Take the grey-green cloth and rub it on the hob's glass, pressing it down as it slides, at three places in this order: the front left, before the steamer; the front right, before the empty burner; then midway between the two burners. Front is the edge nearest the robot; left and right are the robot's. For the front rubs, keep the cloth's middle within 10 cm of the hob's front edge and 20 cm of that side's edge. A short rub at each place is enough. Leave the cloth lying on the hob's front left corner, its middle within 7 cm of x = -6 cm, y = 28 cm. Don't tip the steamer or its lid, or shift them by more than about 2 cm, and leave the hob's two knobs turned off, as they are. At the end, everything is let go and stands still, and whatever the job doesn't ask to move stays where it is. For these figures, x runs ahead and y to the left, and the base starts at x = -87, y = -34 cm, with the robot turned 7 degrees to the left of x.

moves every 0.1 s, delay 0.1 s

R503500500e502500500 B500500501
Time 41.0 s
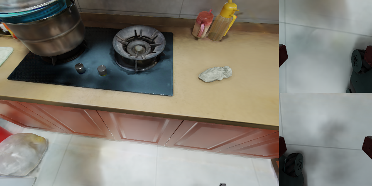C557 R601716229501599514600500497087e607608155 L396717209499599513600501503086e393600141

R510499499500502500500e507499499 L501501496
R520498499500504500500e515497499 L502501496
R531496499500505500500e523495499 L501501497
R540493499500507500500e529492498 L501501498
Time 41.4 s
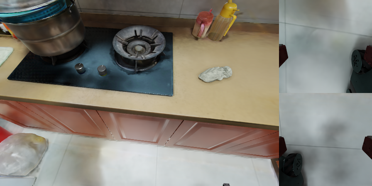C557 R607715229501599514600500494087e612607155 L396717209499599514600501503086e392600141

R547490499500508499500e535489498 L501501498
R552485500501509499500e541485499
R557480502501509500500e546480500
R559475504501510501500e550476502
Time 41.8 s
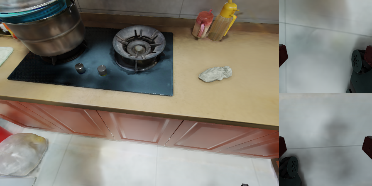C557 R626710229502599514598500482087e627601155 L396717209499599514600501503086e392600141

R559469507501511501500e551470504
R560462510501510500500e553464507
R557456512501510501500e552458509
R551452514501510501500e549453512
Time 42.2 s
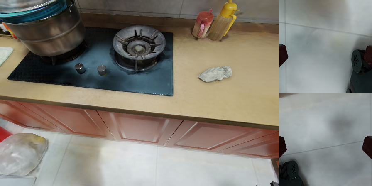C557 R650696232502599514595503468087e649587158 L396717209499599514600501503086e392600141

R548447518501510501500e548446516
R540443519501510502500e544441519
R531440519500509502500e538436522
R522438520499509502500e532433525
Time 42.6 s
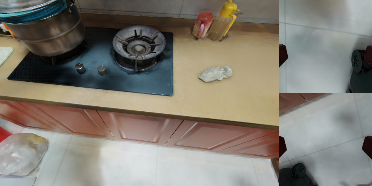C557 R668673239501599514588506454087e668564165 L396717209499599514600501503086e392600141

R516438520498508502500e525431529
R506439518498508502500e517430531
R498442517497509502500e509430532
R491447514495508502500e502434534
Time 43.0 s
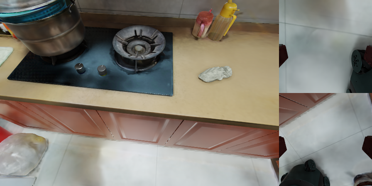C557 R671647246498599511581508442087e677535177 L396717209499599514600501503086e392600141

R485449511495508501500e495434535
R482452510496508501500e489434535
R477460504493507501500e483441537
R476463502493508500500e479447534
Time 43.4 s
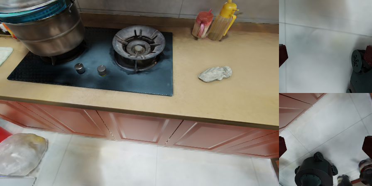C557 R663626249496600502573504432087e675508191 L396717209499599514600501503086e393600141

R475468500494508499500e475453531
R475472499494508498500e473458528
R476476497494507498500e472464526
R478480496495507498500e473469523
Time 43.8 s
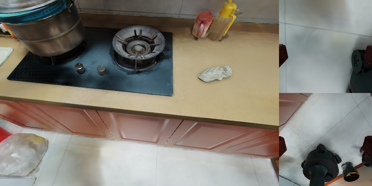C557 R652613248497600492564496423087e664488204 L396717209499599514600501503086e393600141

R481484496495506498500e475475519
R484488497496505498500e478480516
R487491498497505498500e481485512
R491493499498503499500e486489508
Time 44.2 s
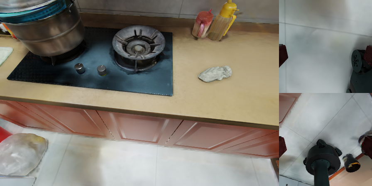C557 R644607245499599484557488419087e655478212 L396717209499599514600501503086e393600141

R495496500e492494504
R499499502e497498501
R500500503
R500500503
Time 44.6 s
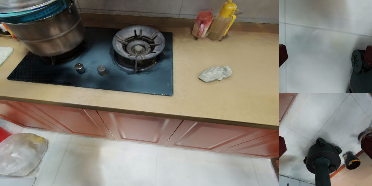C557 R642606244499598482555486418087e651476214 L396717209499599514600501503086e393600141

R501500503
R501500503
R500500503
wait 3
R504498503500500498500e497498503
R513494513500498493500e492496511
R525489526499495487500e486495522
R533483541499493481500e479496532
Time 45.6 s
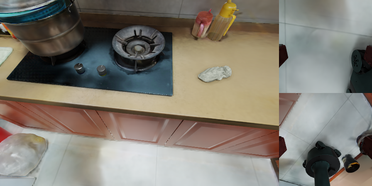C557 R646604248506598483556482419087e648475218 L396717209499599514600501503086e393600141

R534476558500491476500e472497542
R526471575501489473500e465502550
R512468589504488472500e460509556
R490469603507486472500e454517559
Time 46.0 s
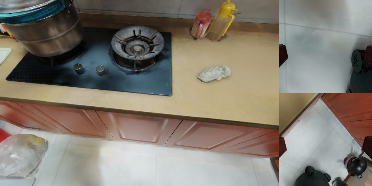C557 R659592276543589488556463426087e636475236 L396717209499599514600501503086e393600141

R466474610511486474500e450527561
R440482608515487478500e448537558
R421490598518489483500e447545552
R404501583520491489500e446553546
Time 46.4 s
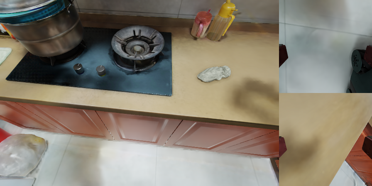C557 R642582322573567514554457428087e615488260 L396717209499599513600501503086e393600141

R400510563520494495500e447557537
R402517543520498500500e449560528
R411521524518503503500e452561519
R428523507515506504500e457556511
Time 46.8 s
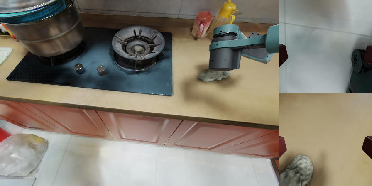C557 R601585347575554537556477420087e593511274 L396717209499599513600501503086e393600141

R443525496513508505500e463550504
R455527488509509505500e467544499
R468522485506509504500e474536497
R479517486504507502500e481526496
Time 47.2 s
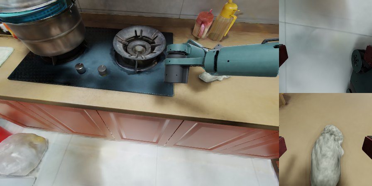C557 R578595345576553537546496411087e578531277 L396717209499599513600501503086e393600141

R489510491502504501500e489515497
R496504497e496505499
R499501499
hold
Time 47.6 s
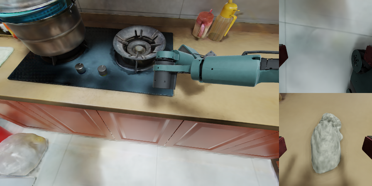C557 R573598342577553535542500409087e574537276 L396717209499599513600501503086e393600141

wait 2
R503505500e498501499
R508518500498501499500e494503498
R514530501497502499500e488507496
R517533504e487508494
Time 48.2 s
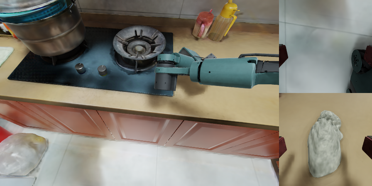C557 R576603342578553533540498408087e572538275 L396717209499599513600501503086e393600141

R518529508500501500500e487508494
R515520510502501501500e488508494
R508511507e493505496
R503503503e497504498
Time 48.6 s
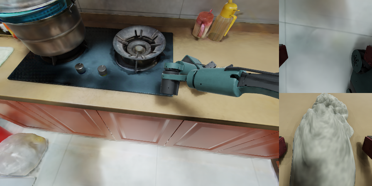C557 R583614345578553532539499408087e568540273 L396717209499599513600501503086e393600141

hold
hold
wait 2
R500500500500500500495
R500500500500500500495
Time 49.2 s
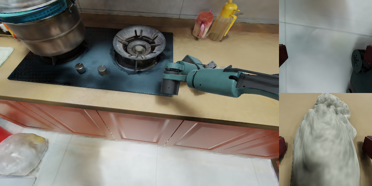C557 R583614346578553532539499408086e567541273 L396717209499599513600501503086e393600141

R500500500501501500491
R500500500501501500491
R500501500500500500491
R500501500500500500491
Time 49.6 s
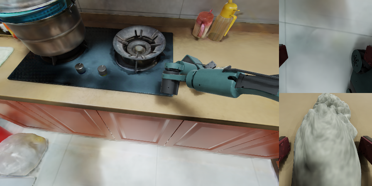C557 R583614346578553532538500408077e567541273 L396717209499599513600501503086e393600141

R500500500500500500491
R500500500500500500491
R500500500500500500491
R500500500500500500491
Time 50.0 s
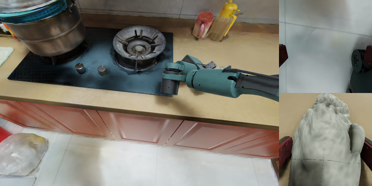C557 R583614346578553532538500408069e567541273 L396717209499599513600501503086e393600141

R500500500500500500495
R500500500500500500495
R500500500500500500495
R500500500500500500506
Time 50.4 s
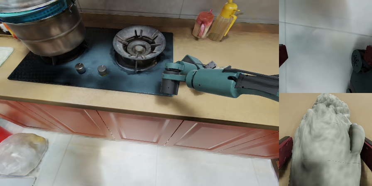C557 R583614346578553532538500408069e567541273 L396717209499599513600501503086e393600141

hold
hold
R493497501498498502500e501493501
R473490503493491506500e501477501
R447478504489482511500e500456500
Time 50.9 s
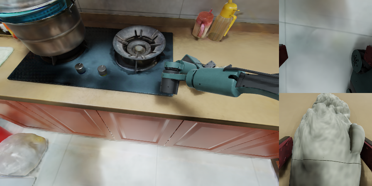C557 R580614346576556533542497409069e567538272 L396717209499599513600501503086e393600141

R425464499486474515500e500439496
R409452488485467515500e501430490
R401442474486463514500e500427482
R405441460488461511500e500431476
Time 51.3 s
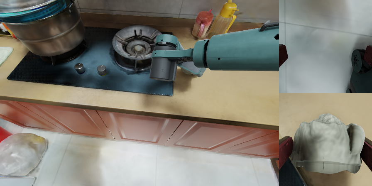C557 R546598343545578544577491437069e567514270 L396717209499599513600501503086e393600141

R419447452492464508500e500439473
R442459455496472504500e500454475
R466475470498483502500e500473483
R488490489499494501500e500490493
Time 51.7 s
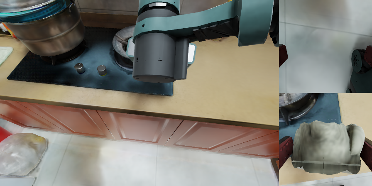C557 R516579324514586548598495480069e567492260 L396717209499599513600501503086e393600141

R499497499
hold
hold
hold
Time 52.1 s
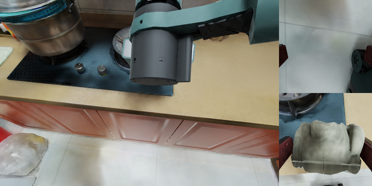C557 R514578322512587548598495483069e567489259 L396717209499599513600501503086e393600141

hold
hold
hold
hold
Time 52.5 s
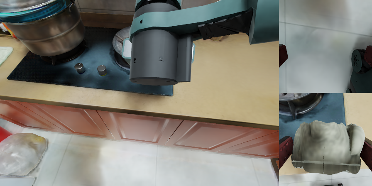C557 R514578322512587548598495483069e567489259 L396717209499599513600501503086e393600141

hold
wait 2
B502504505
B504509510
B507513514
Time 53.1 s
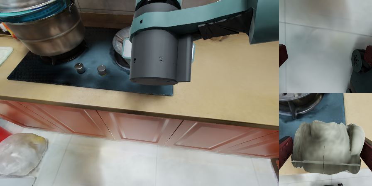C557 R514578322513587548598495483069e566489259 L395717209499599513600501503086e392600141

B508516515
B509517516
B509517516
B509516516
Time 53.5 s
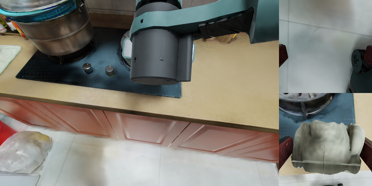C558 R512581326512587548598495483069e565492263 L394720212499599513600501503086e391603145

B509516517
B509516517
B509516517
B510516517
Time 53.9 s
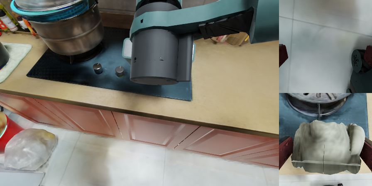C558 R514582325512587548598495483069e567494262 L396721212499599513600501503086e393604144

B510516516
B510516516
B509517516
B509517516
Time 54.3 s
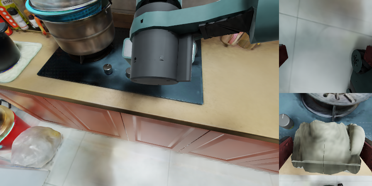C558 R516585324514587548598495481069e567496259 L395723213499599513600501500086e390606146

B509517517
B509516517
B509516517
B509516517
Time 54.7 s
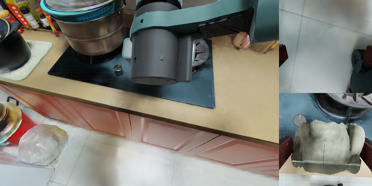C558 R514582327512587548598495483069e567494264 L396721213499599513600501503086e393604145

B509516516
B510516516
B510516516
B510516517
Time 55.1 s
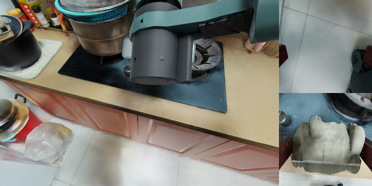C558 R516583325513587548598495482069e568494262 L397721212499599513600501502086e393604145

B509516517
B509516517
B509516516
B509516516
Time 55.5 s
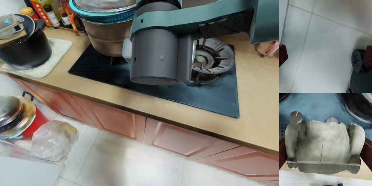C557 R509584326511587548599495485069e563495263 L393722209498599513600501505086e391605141

B509516516
B509516516
B509516517
B510516517
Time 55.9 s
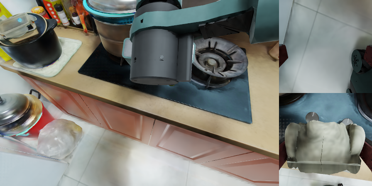C558 R515581329512587548598495483069e568492265 L396720215499599513600501503086e393603147

B510516517
B510516517
B509516516
B509516516
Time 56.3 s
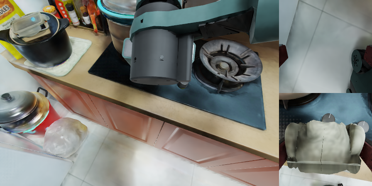C558 R513580325512587548599495485069e567491262 L397718209498599513600501504086e395601141

B509516516
B509516516
B509516516
B509516517
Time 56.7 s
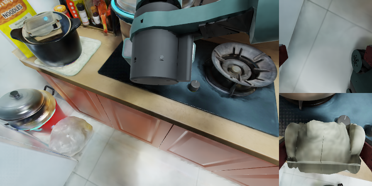C557 R516580331512587548599495484069e570491268 L399718217499599513600501504086e396601149

B510516517
B510516517
B510516517
B509516516
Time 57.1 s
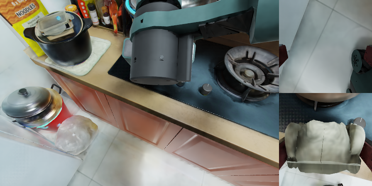C558 R510582329512587548599495484069e563494265 L393721214499599513600501504086e390604146

B509516516
B509516516
B509516516
B510516517
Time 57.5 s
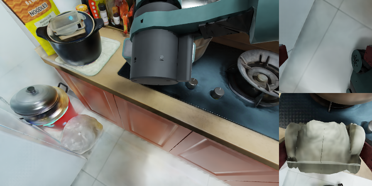C558 R512585328513587548598495482069e564497264 L392724215499599513600501502086e389607148

B510516517
B510516517
B507512512
B505507507
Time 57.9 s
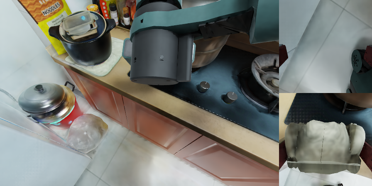C558 R510582323512587548598495483069e564493259 L392720208499599513600501503086e390604141

hold
hold
hold
hold
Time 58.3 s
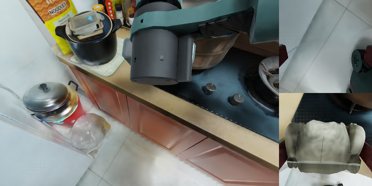C557 R514580329513587548598495482069e567492265 L395719215499599513600501502086e392602148

hold
R498506510500497501500e503507506
R495520531499489503500e511524519
R497532546498485504500e517537527
R502529538499489503500e514532522
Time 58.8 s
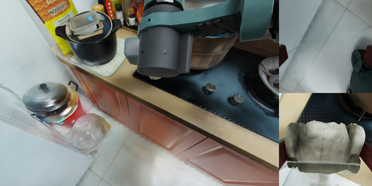C558 R513588336505587548600498494069e570499268 L396721213499599513600501503086e393604145

R503514516500496501500e507514509
R501503503
hold
hold
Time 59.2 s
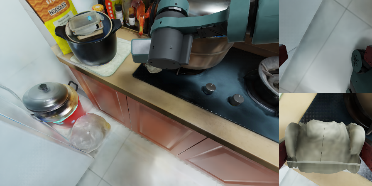C557 R514591344500588548600499500069e572504274 L395719216499599513600501502086e392602148

hold
hold
hold
hold
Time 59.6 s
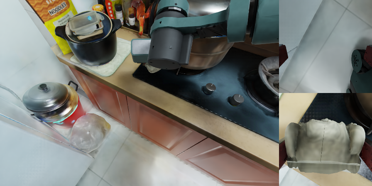C557 R513591344500588548600499500069e572504274 L395719216499599513600501502086e392602148

R499517488498500500500e500503501
R500549464494500500500e500510504
R502556457493499500500e500511504
R502529477496499499500e500505502
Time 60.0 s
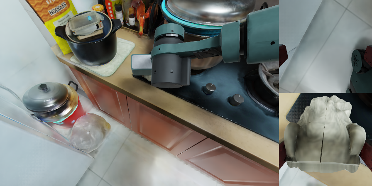C557 R513603335500590544600500500069e572506275 L395719216499599513600501502086e392602148

R501505497
hold
hold
hold
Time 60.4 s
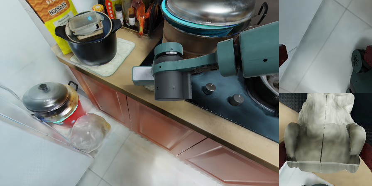C557 R514607332501591542600499501069e572507275 L395719216499599513600501502086e392602148

hold
hold
hold
hold
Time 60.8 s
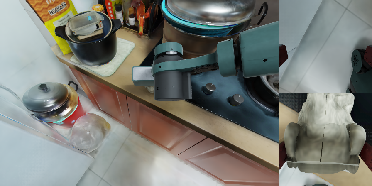C557 R514607332501591542600499501069e572507275 L395719216499599513600501502086e392602148

hold
R501504504
R502507509
R503508511
R502507509
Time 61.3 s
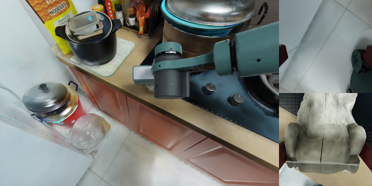C557 R514609334501591542600499501069e572509276 L395719216499599513600501502086e392602148

R502507508
R502507509
R502507509
R502506507
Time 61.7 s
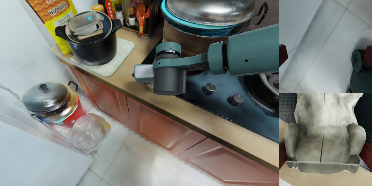C557 R515612338501591542600499500069e572513277 L395719216499599513600501502086e392602148

R501505506
R499503506
R497502506
R496502505
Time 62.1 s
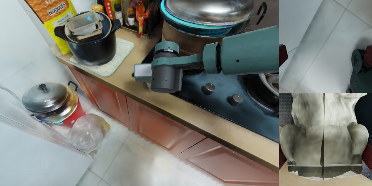C557 R514613341500591542600499501069e571515278 L395719216499599513600501502086e392602148

R496502504
R497501504
R497501504
R497501503
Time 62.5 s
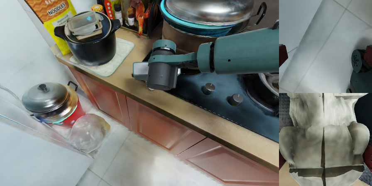C557 R514614343501591542600499501068e570517278 L395719216499599513600501502086e392602148

R498501502
R498501502
R498501502
R498501502
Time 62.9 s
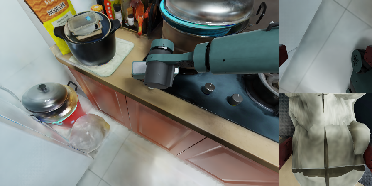C557 R513614344501591542600499501068e569519278 L395719216499599513600501502086e392602148

R498501502
R498501502
R498501502
R498501501
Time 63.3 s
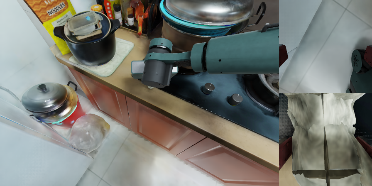C557 R512614345501591542600499501068e568520278 L395719216499599513600501502086e392602148

R498501501
R498501501
R499501502
R499500502
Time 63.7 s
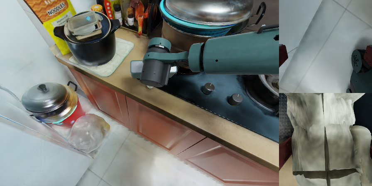C557 R512614346501591542600499501068e567521277 L395719216499599513600501502086e392602148

R498501502
R498501501
R498500501
hold
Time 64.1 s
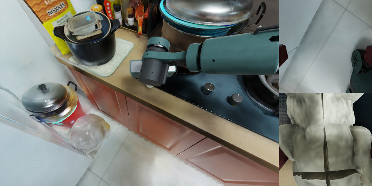C557 R511615347501591542600499501068e566522277 L395719216499599513600501502086e392602148

hold
hold
hold
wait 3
R503501497500500501504
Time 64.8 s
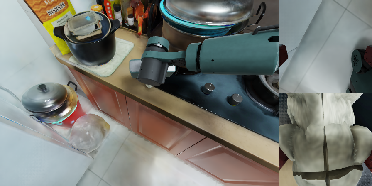C557 R511615347501591542600499501068e566522277 L395719216499599513600501502086e392602148

R506501495
R507500495
R507500495
R507500496500500499504
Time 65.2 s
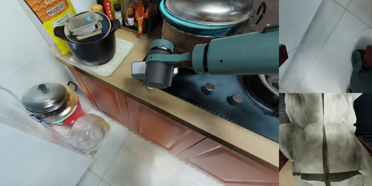C557 R512615345499591542600500501066e569520278 L395719216499599513600501502086e392602148

R506500496
R504500497
R504500498
R504500498500500500504
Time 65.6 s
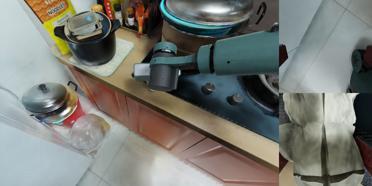C557 R514615343500591542600499501064e570518278 L395719216499599513600501502086e392602148

R504500497
R503500497
R503500498500500500504
R503500499
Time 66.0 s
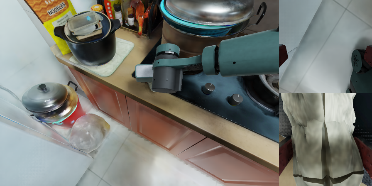C557 R516615342500591541600500501061e572517278 L395719216499599513600501502086e392602148

R503500499
R502500499500500500504
R502500499
R502500498
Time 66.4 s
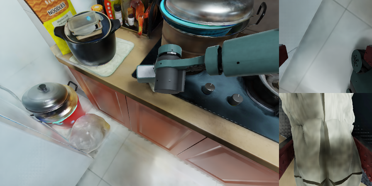C557 R517616341500591541600499501058e573516278 L395719216499599513600501502086e392602148

R502500498500500500504
R502500499
R503500499
R502500499500501500504
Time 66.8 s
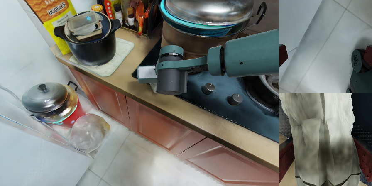C557 R517616340500591541600500501055e573515278 L395719216499599513600501502086e392602148

R502500499
R502500499
R502500499501500500504
hold
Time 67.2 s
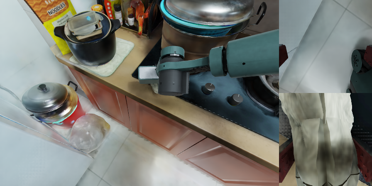C557 R518616340500591542600499501052e574515278 L395719216499599513600501502086e392602148

hold
R501500500500500500504
hold
R500500500500500500504
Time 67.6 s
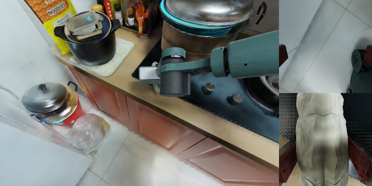C557 R519616340500591542600499501047e574514278 L395719216499599513600501502086e392602148

hold
R500500500500500500504
hold
R500500500500500500504
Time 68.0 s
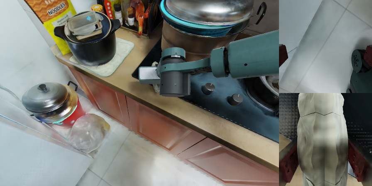C557 R518616340500591542600499501042e574514278 L395719216499599513600501502086e392602148

hold
R500500500500500500504
hold
R500500500500500500504
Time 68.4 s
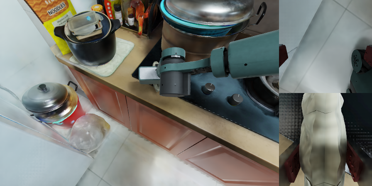C557 R518616340500591542600499501036e574514278 L395719216499599513600501502086e392602148

hold
R501500500500500500504
hold
R500500500500500500504
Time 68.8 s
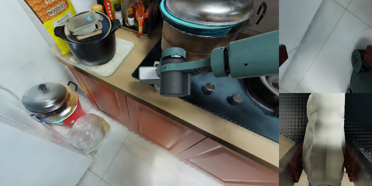C557 R518616340500591542600500501031e574514278 L395719216499599513600501502086e392602148

hold
R500500500500500500504
hold
R500499500500500500504
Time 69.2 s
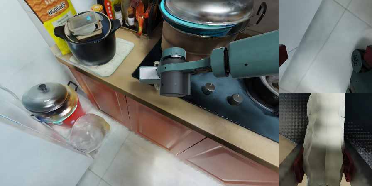C557 R519616340500591542600500501027e574514278 L395719216499599513600501502086e392602148

hold
hold
hold
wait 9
R500495503500500500514
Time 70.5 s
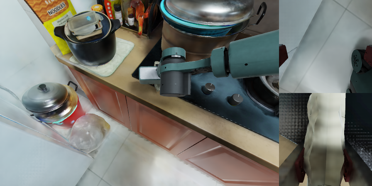C557 R519616340500591542600499501025e574514278 L395719216499599513600501502086e392602148

R500490506500500500509
R500488507
R500490505
R500496503
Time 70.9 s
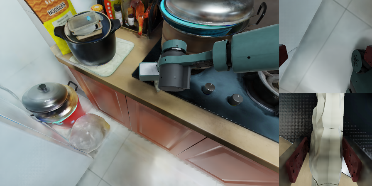C557 R519612342500591542600499501036e574513278 L395719216499599513600501502086e392602148

hold
hold
hold
hold
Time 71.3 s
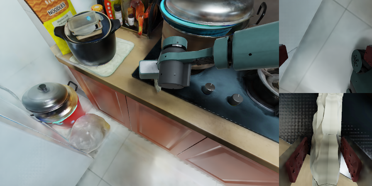C557 R519611343500591542600499501036e575513278 L395719216499599513600501502086e392602148

R500500500500500500495
R500500500500500500495
R500500500500500500491
R500500500500500500491
R500500500500500500491
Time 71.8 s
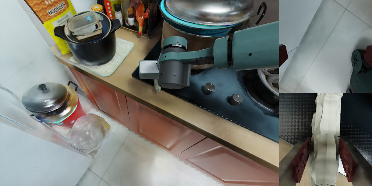C557 R519611343500591542600499501028e575513278 L395719216499599513600501502086e392602148

R500500500500500500491
R500500500500500500491
R500500500500500500495
R500500500500500500495
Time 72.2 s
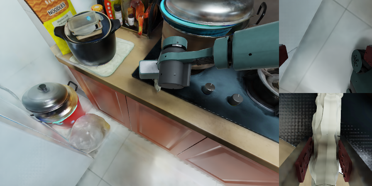C557 R519611343500591542600499501025e575513278 L395719216499599513600501502086e392602148

R495500503500496500495
R490501506500492500505
R488502507500491500500
R487503507500491500500
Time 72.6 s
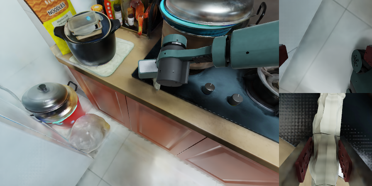C557 R517611344498591542600499508025e575515278 L395719216499599513600501502086e392602148

R492501504500495501500
R491501504
R489502506
R487502507
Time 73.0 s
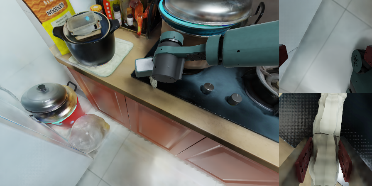C557 R513611347495590542599499514025e573518279 L395719216499599513600501502086e392602148

R486502507
R490502504
R500502497
R505503491
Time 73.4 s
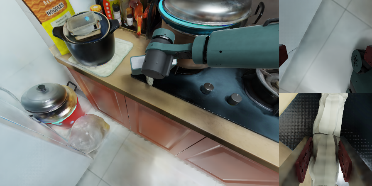C557 R510612350495590543599499514025e569521278 L395719216499599513600501502086e392602148

R508502490e506487500
R510502490e506486499
R510501490
R510501489
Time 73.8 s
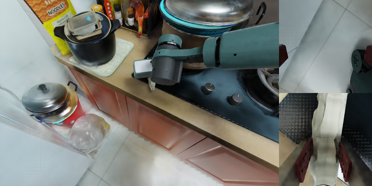C557 R512612346493590543599500515025e572516278 L395719216499599513600501502086e392602148

R507501493
R508501493
R510501491
R511501491
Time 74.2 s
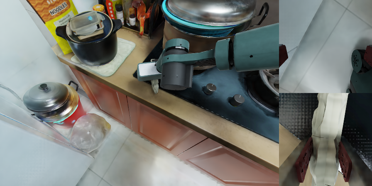C558 R516615341493590543599501515025e576515277 L396721213499599513600501503086e393604145

R509501491
R509501492
R508501494
R506496493499498499500
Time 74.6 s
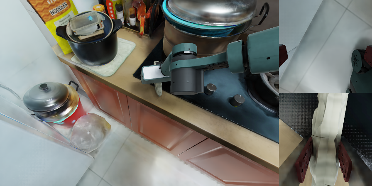C558 R519615338493590543599500515025e579511276 L396721213499599513600501503086e393604146

R505492492499497499500
R505491492500497500500
R505491493500496500500
R505489493500496500500
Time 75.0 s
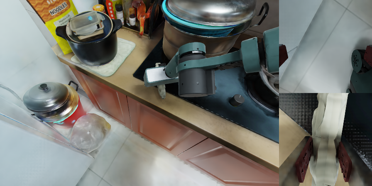C558 R522613334492591541598499520025e582508275 L396721213499599513600501503086e393604146

R504490493500497500500
R502494496
R501498499
hold
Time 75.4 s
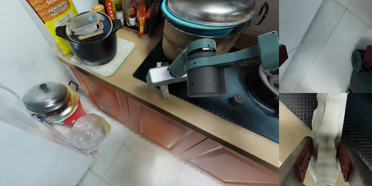C558 R523610332491591540597499523025e585504274 L396721213499599513600501503086e393604146

hold
R502496501502498500500e502495498
R507486500506493499500e506482491
R515474495509488497500e511466482
R523468486510485496500e514454472
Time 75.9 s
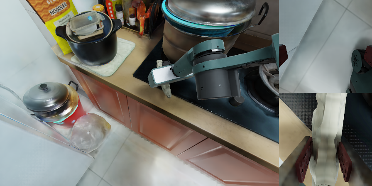C558 R525605331489589545595497531025e586499271 L396721213499599513600501503086e393604146

R530469474507483496500e517449464
R537473460504483496500e519448456
R539480450500487497500e518455454
R537487445497489497500e517462455
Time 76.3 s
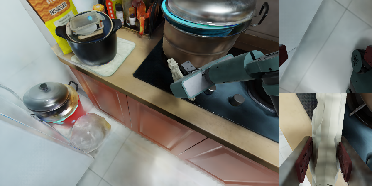C558 R538594317482586548585489552025e593479257 L396721213499599513600501503086e393604146

R529494452495493498500e513474464
R518495469497496499500e508485477
R507497489e504494490
R501499499
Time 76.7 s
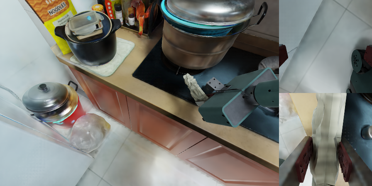C557 R548588302480588543580490559025e597466245 L395719216499599513600501502086e392602148

hold
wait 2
R506499503e503500499
R522497511501500500500e515500498
R544495519502501500500e532501496
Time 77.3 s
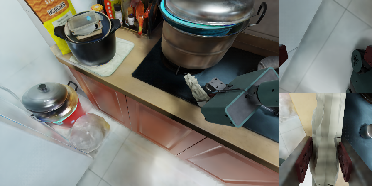C557 R550588303480588543580489560025e600466244 L395719216499599513600501502086e392602148

R564496522503501500500e547503492
R578500517e557506488
R587508506500499499500e563511483
R591519492498500500500e566517479
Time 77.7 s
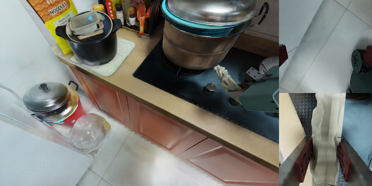C558 R579590309480587545579487560025e620471238 L396721213499599513600501503086e393604146

R585528476496501502500e565522475
R574536463494499503500e560526472
R558538456493498503500e553528472
R542537455493497503500e542527474
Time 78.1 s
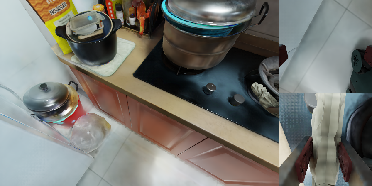C558 R613603298478589539578493562025e645479229 L396721214499599514600501503086e393604146

R527530462495497503500e530522480
R513517477497498502500e516513488
R504506491e506505495
R501501498
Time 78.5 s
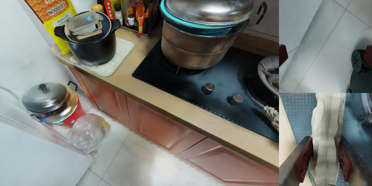C557 R622611286473591532576500564025e656485222 L395719216499599514600501502086e392602148

hold
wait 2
R504504498
R508507495
R509508494
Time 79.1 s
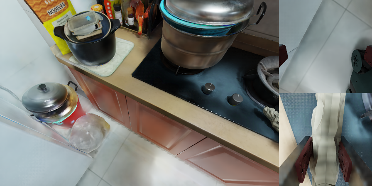C557 R623611285473591532576500565025e657486222 L395719216499599514600501502086e392602148

R510504494
R512501493
R514501493
R514501493
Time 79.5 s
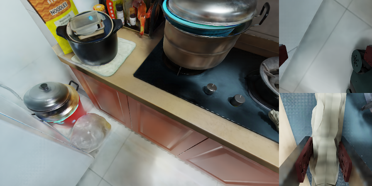C558 R627615281472590532576501565025e660490217 L396721213499599514600501503086e393604146

R514501493
R514501493
R515501492
R515501491
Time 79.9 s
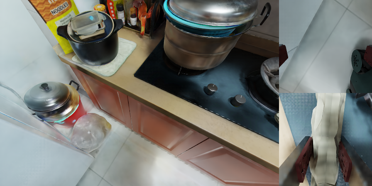C558 R632615279472590532576501565025e662490213 L396721214499599514600501503086e393604146

R515501491
R515501492
R511501494
R503496498
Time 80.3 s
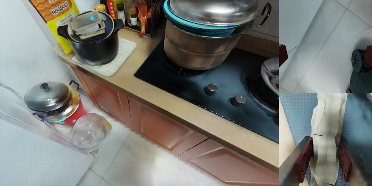C558 R637615276472590532576501565025e662490209 L396721214499599514600501503086e393604146

R498491502
R496489503500501500500
R494489504
R494489504500501500500
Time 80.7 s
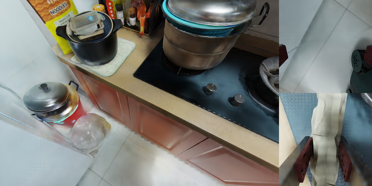C558 R637612277473591532576500565025e660488209 L396721214499599514600501503086e393604146

R494489504
R495492503
R495492503500501500500
R494489504
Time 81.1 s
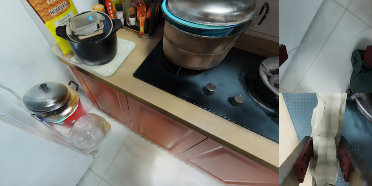C558 R634608278473591532577500564025e657484210 L396721214499599514600501503086e393604146

R494488504
R494489504500501500500
R493489504
R493488504
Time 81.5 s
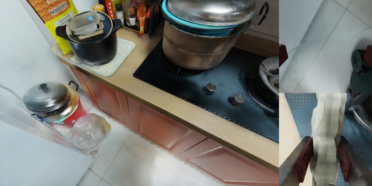C558 R631603280474591533578500563025e653480211 L396721214499599514600501503086e393604146

R496492503
R498497501
hold
hold
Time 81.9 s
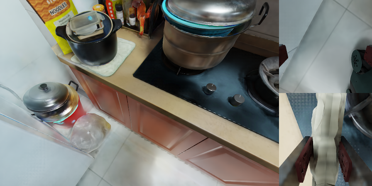C558 R630601281474591533578500563025e650477211 L396721214499599514600501503086e393604146

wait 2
R501497504500503500500e495496503
R499489516498507499500e482488514
R493480531497512499500e467481527
R481476543497514501500e453479537
R464477549496514503500e444482544
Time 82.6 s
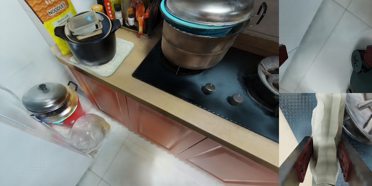C557 R626592292478592534586502550025e639470220 L395719216499599514600501502086e392602148

R446482549496512504500e440488544
R438488541496508505500e443495539
R441495529496506506500e453500530
R460499517497503504500e470502519
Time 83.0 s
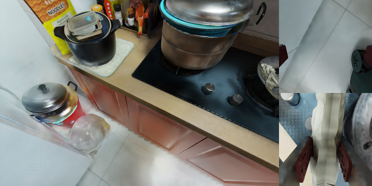C557 R604585311477592532593511535025e617465236 L395719216499599514600501502086e392602148

R484501506e489501507
R497501501
hold
hold
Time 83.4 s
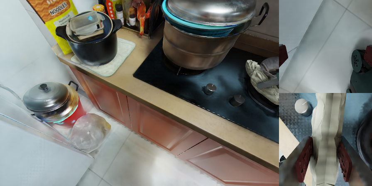C558 R597587313475592530593514534025e611469240 L396721213499599514600501503086e393604146

hold
R503505507501503498500e496502506
R509518526502509494500e484511523
R512534545503514491500e471524541
R510547553504516489500e463536551
R502550548505515490500e462542548
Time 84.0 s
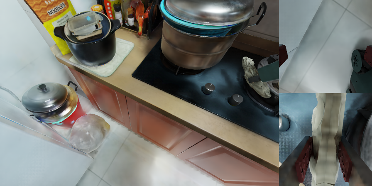C557 R602595328490592537598504518025e603473251 L395719216499599514600501502086e392602148

R495546537504512492500e466541538
R494532521502508495500e477528523
R496514506501502498500e491512509
R499502502
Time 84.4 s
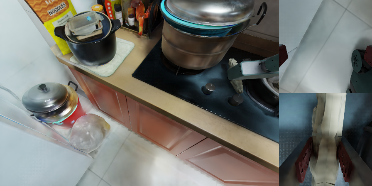C557 R600610341505591542600493503025e591487265 L395719216499599514600501502086e392602148

hold
hold
hold
R502502505
R505504510
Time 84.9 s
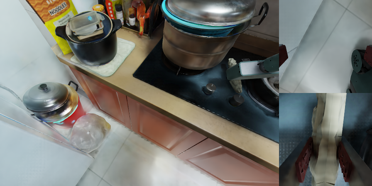C558 R601613341505590543600493503025e591490265 L396721213499599514600501503086e393604146

R506505512
R506504512
R503503507
R504502507
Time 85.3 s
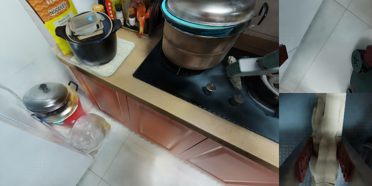C558 R603615345505590543600493503025e590494267 L396721213499599514600501503086e393604146

R506501511
R506501512
R506502512
R502503503
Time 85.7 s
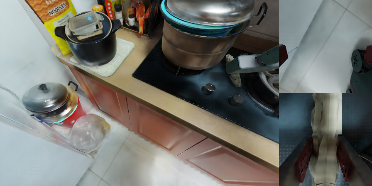C557 R604612351504590543600494503025e589494270 L395719216499599514600501502086e392602148

R498503493
R495502489
R494502487
R494502486
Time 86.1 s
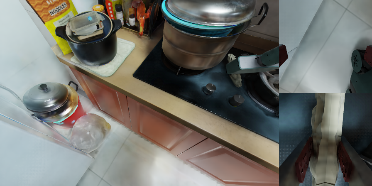C558 R604615349506590544600492503025e590496268 L396721214499599514600501503086e393604146

R495502489
R494502488
R494502486
R494502486
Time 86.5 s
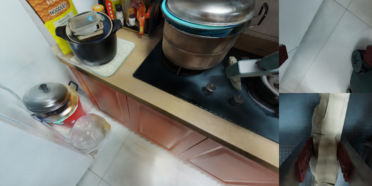C558 R602615344506589544600492503025e592493267 L396721214499599514600501503086e393604146

R494502487
R497496491499502501500
R500491493499503501500
R500488495500503501500
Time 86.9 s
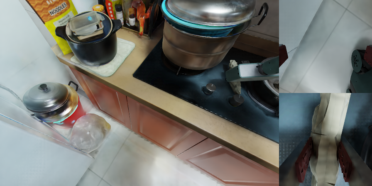C558 R600614339505590543600493501025e593490265 L396721214499599514600501503086e393604146

R502486497501503501500
R502487496500503500500
R502488496500503500500
R501487496501502500500e494491492
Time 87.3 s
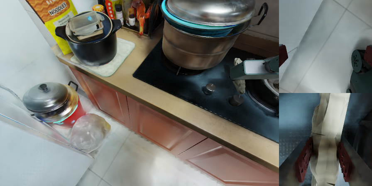C558 R601609337507590543600494497025e589486261 L396721214499599514600501503086e393604146

R501487496501503501500
R501487496500503501500
R501487496500503501500
R502486497501503501500
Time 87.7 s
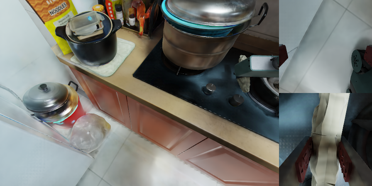C558 R601603335507590543600496492025e585483257 L396721214499599514600501503086e393604146

R502488497501503500500
R501494498
hold
hold
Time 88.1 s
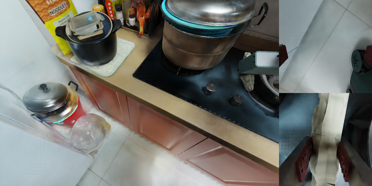C558 R602599334508589544599496488025e583480254 L396721214499599514600501503086e393604146

hold
R494501496500501501500e498498498
R478501484499503504500e495493491
R460502467499505507500e490487483
R449503450498506508500e486482475
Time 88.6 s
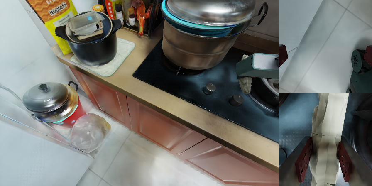C558 R596600329506590543599500485025e581478251 L396721214499599514600501503086e393604146

R449505436496507507500e484481471
R456506428494507504500e485482469
R467507427493506501500e486485471
R480506440494504499500e490489477
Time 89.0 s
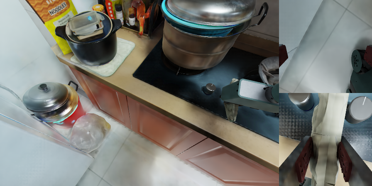C558 R576602301503593536597507475025e575471240 L396721214499599514600501503086e393604146

R490503462496502499500e494494485
R497501485e497498494
R500500497
hold
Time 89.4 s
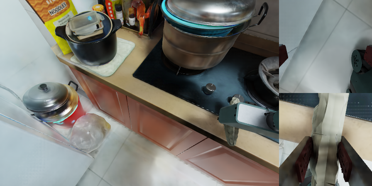C558 R572604287505595531596505472025e573468234 L396721214499599514600501503086e393604146

hold
hold
R497501504500499500500e499502503
R487503512501495499500e499505509
R475505522503489498500e499509517
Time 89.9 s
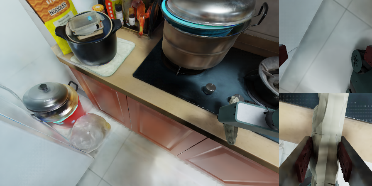C558 R571604289504595532596505474025e573469236 L396721214499599514600501503086e393604146

R461507532504485497500e500514524
R448508539505482498500e500519531
R439507541506482499500e500524534
R430505543507483500500e499529536
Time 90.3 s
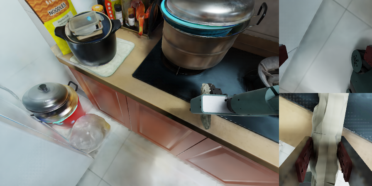C557 R552604305499592539600502497025e572473248 L395719216499599514600501502086e392602148

R427503543507484501500e500534538
R430501542507488502500e501539538
R441500541506493501500e502542536
R453501540503497501500e502545534
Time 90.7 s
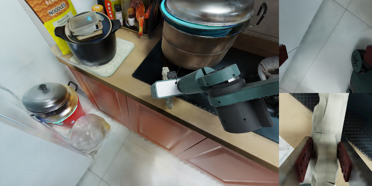C557 R522604324489587548598501519025e573487263 L395719216499599514600501502086e392602148

R470504537500501501500e503545529
R485509533498505500500e503545524
R498514528496506499500e503543520
R507518521495506498500e503538515
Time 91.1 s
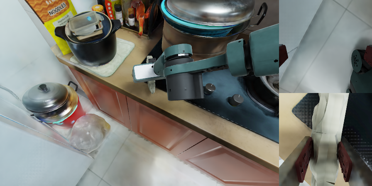C557 R510606340490587549598501518025e574506275 L395719216499599514600501502086e392602148

R512520515494506498500e502532511
R512518509494505498500e501524507
R508511504497503499500e501514504
R502504501e501505502
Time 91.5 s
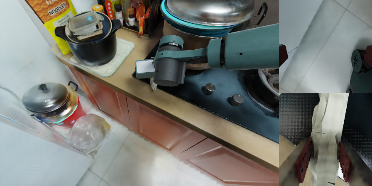C557 R514612346496590543599499510025e574518279 L395719216499599514600501502086e392602148

hold
hold
hold
hold
R494499499500500500525
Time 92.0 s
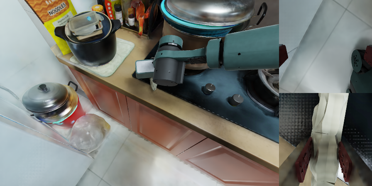C557 R514612346496590542600499510025e574519280 L395719216499599514600501502086e392602148

R489498498500500500525
R486497498499500500513
R488498499
R488498499
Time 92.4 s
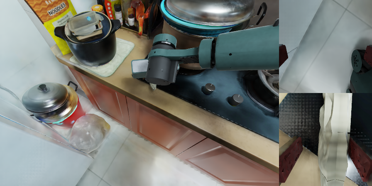C557 R511612345497591542600499510049e571520279 L395719216499599514600501502086e392602148

R486497498e484498494
R486497498e483497493
R488497499
R491493496
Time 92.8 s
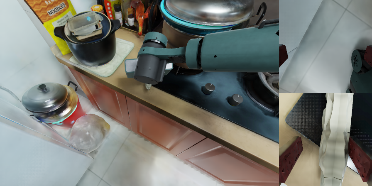C557 R505611345497591542600499509049e565520277 L395719216499599514600501502086e392602148

R494490495
R495488495
R495487494
R495488494
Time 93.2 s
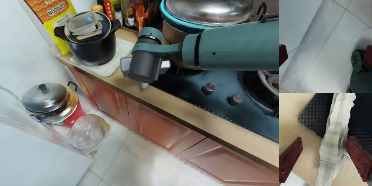C557 R503607343497591541600499510049e564518276 L395719216499599514600501502086e392602148

R497491496
R498491496
R499489495e498486494
R499487494e498484494
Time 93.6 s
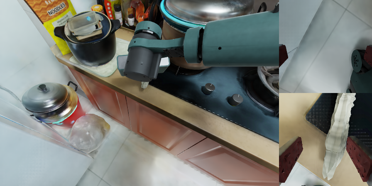C557 R501602340497591541600499510049e563514274 L395719216499599514600501502086e392602148

R499486494
R499487494
R499487494
R499487495
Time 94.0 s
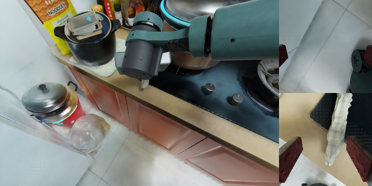C557 R501597337497591541599499510049e563509273 L395719216499599514600501502086e392602148

R499493497
R500498499
hold
hold
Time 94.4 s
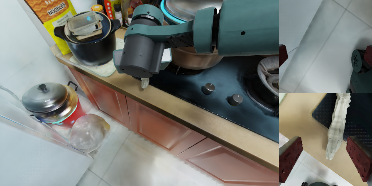C557 R500595336496591541599499510049e563507272 L395719216499599514600501502086e392602148

hold
hold
hold
hold
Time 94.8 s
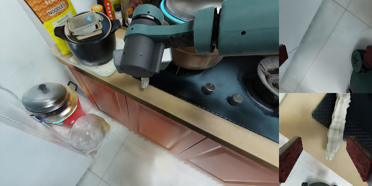C557 R500594336496591542599499510049e564507272 L395719216499599514600501502086e392602148

hold
hold
hold
hold
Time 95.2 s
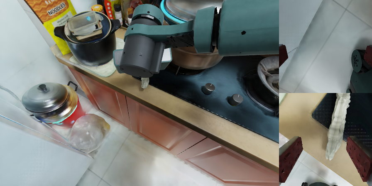C557 R500594336496591542599499510049e564507272 L395719216499599514600501502086e392602148

hold
hold
hold
hold
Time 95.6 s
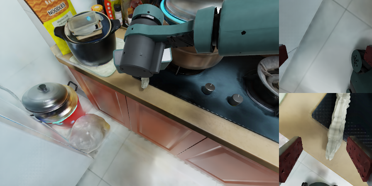C557 R500594336496591542599499510049e564507272 L395719216499599514600501502086e392602148

done
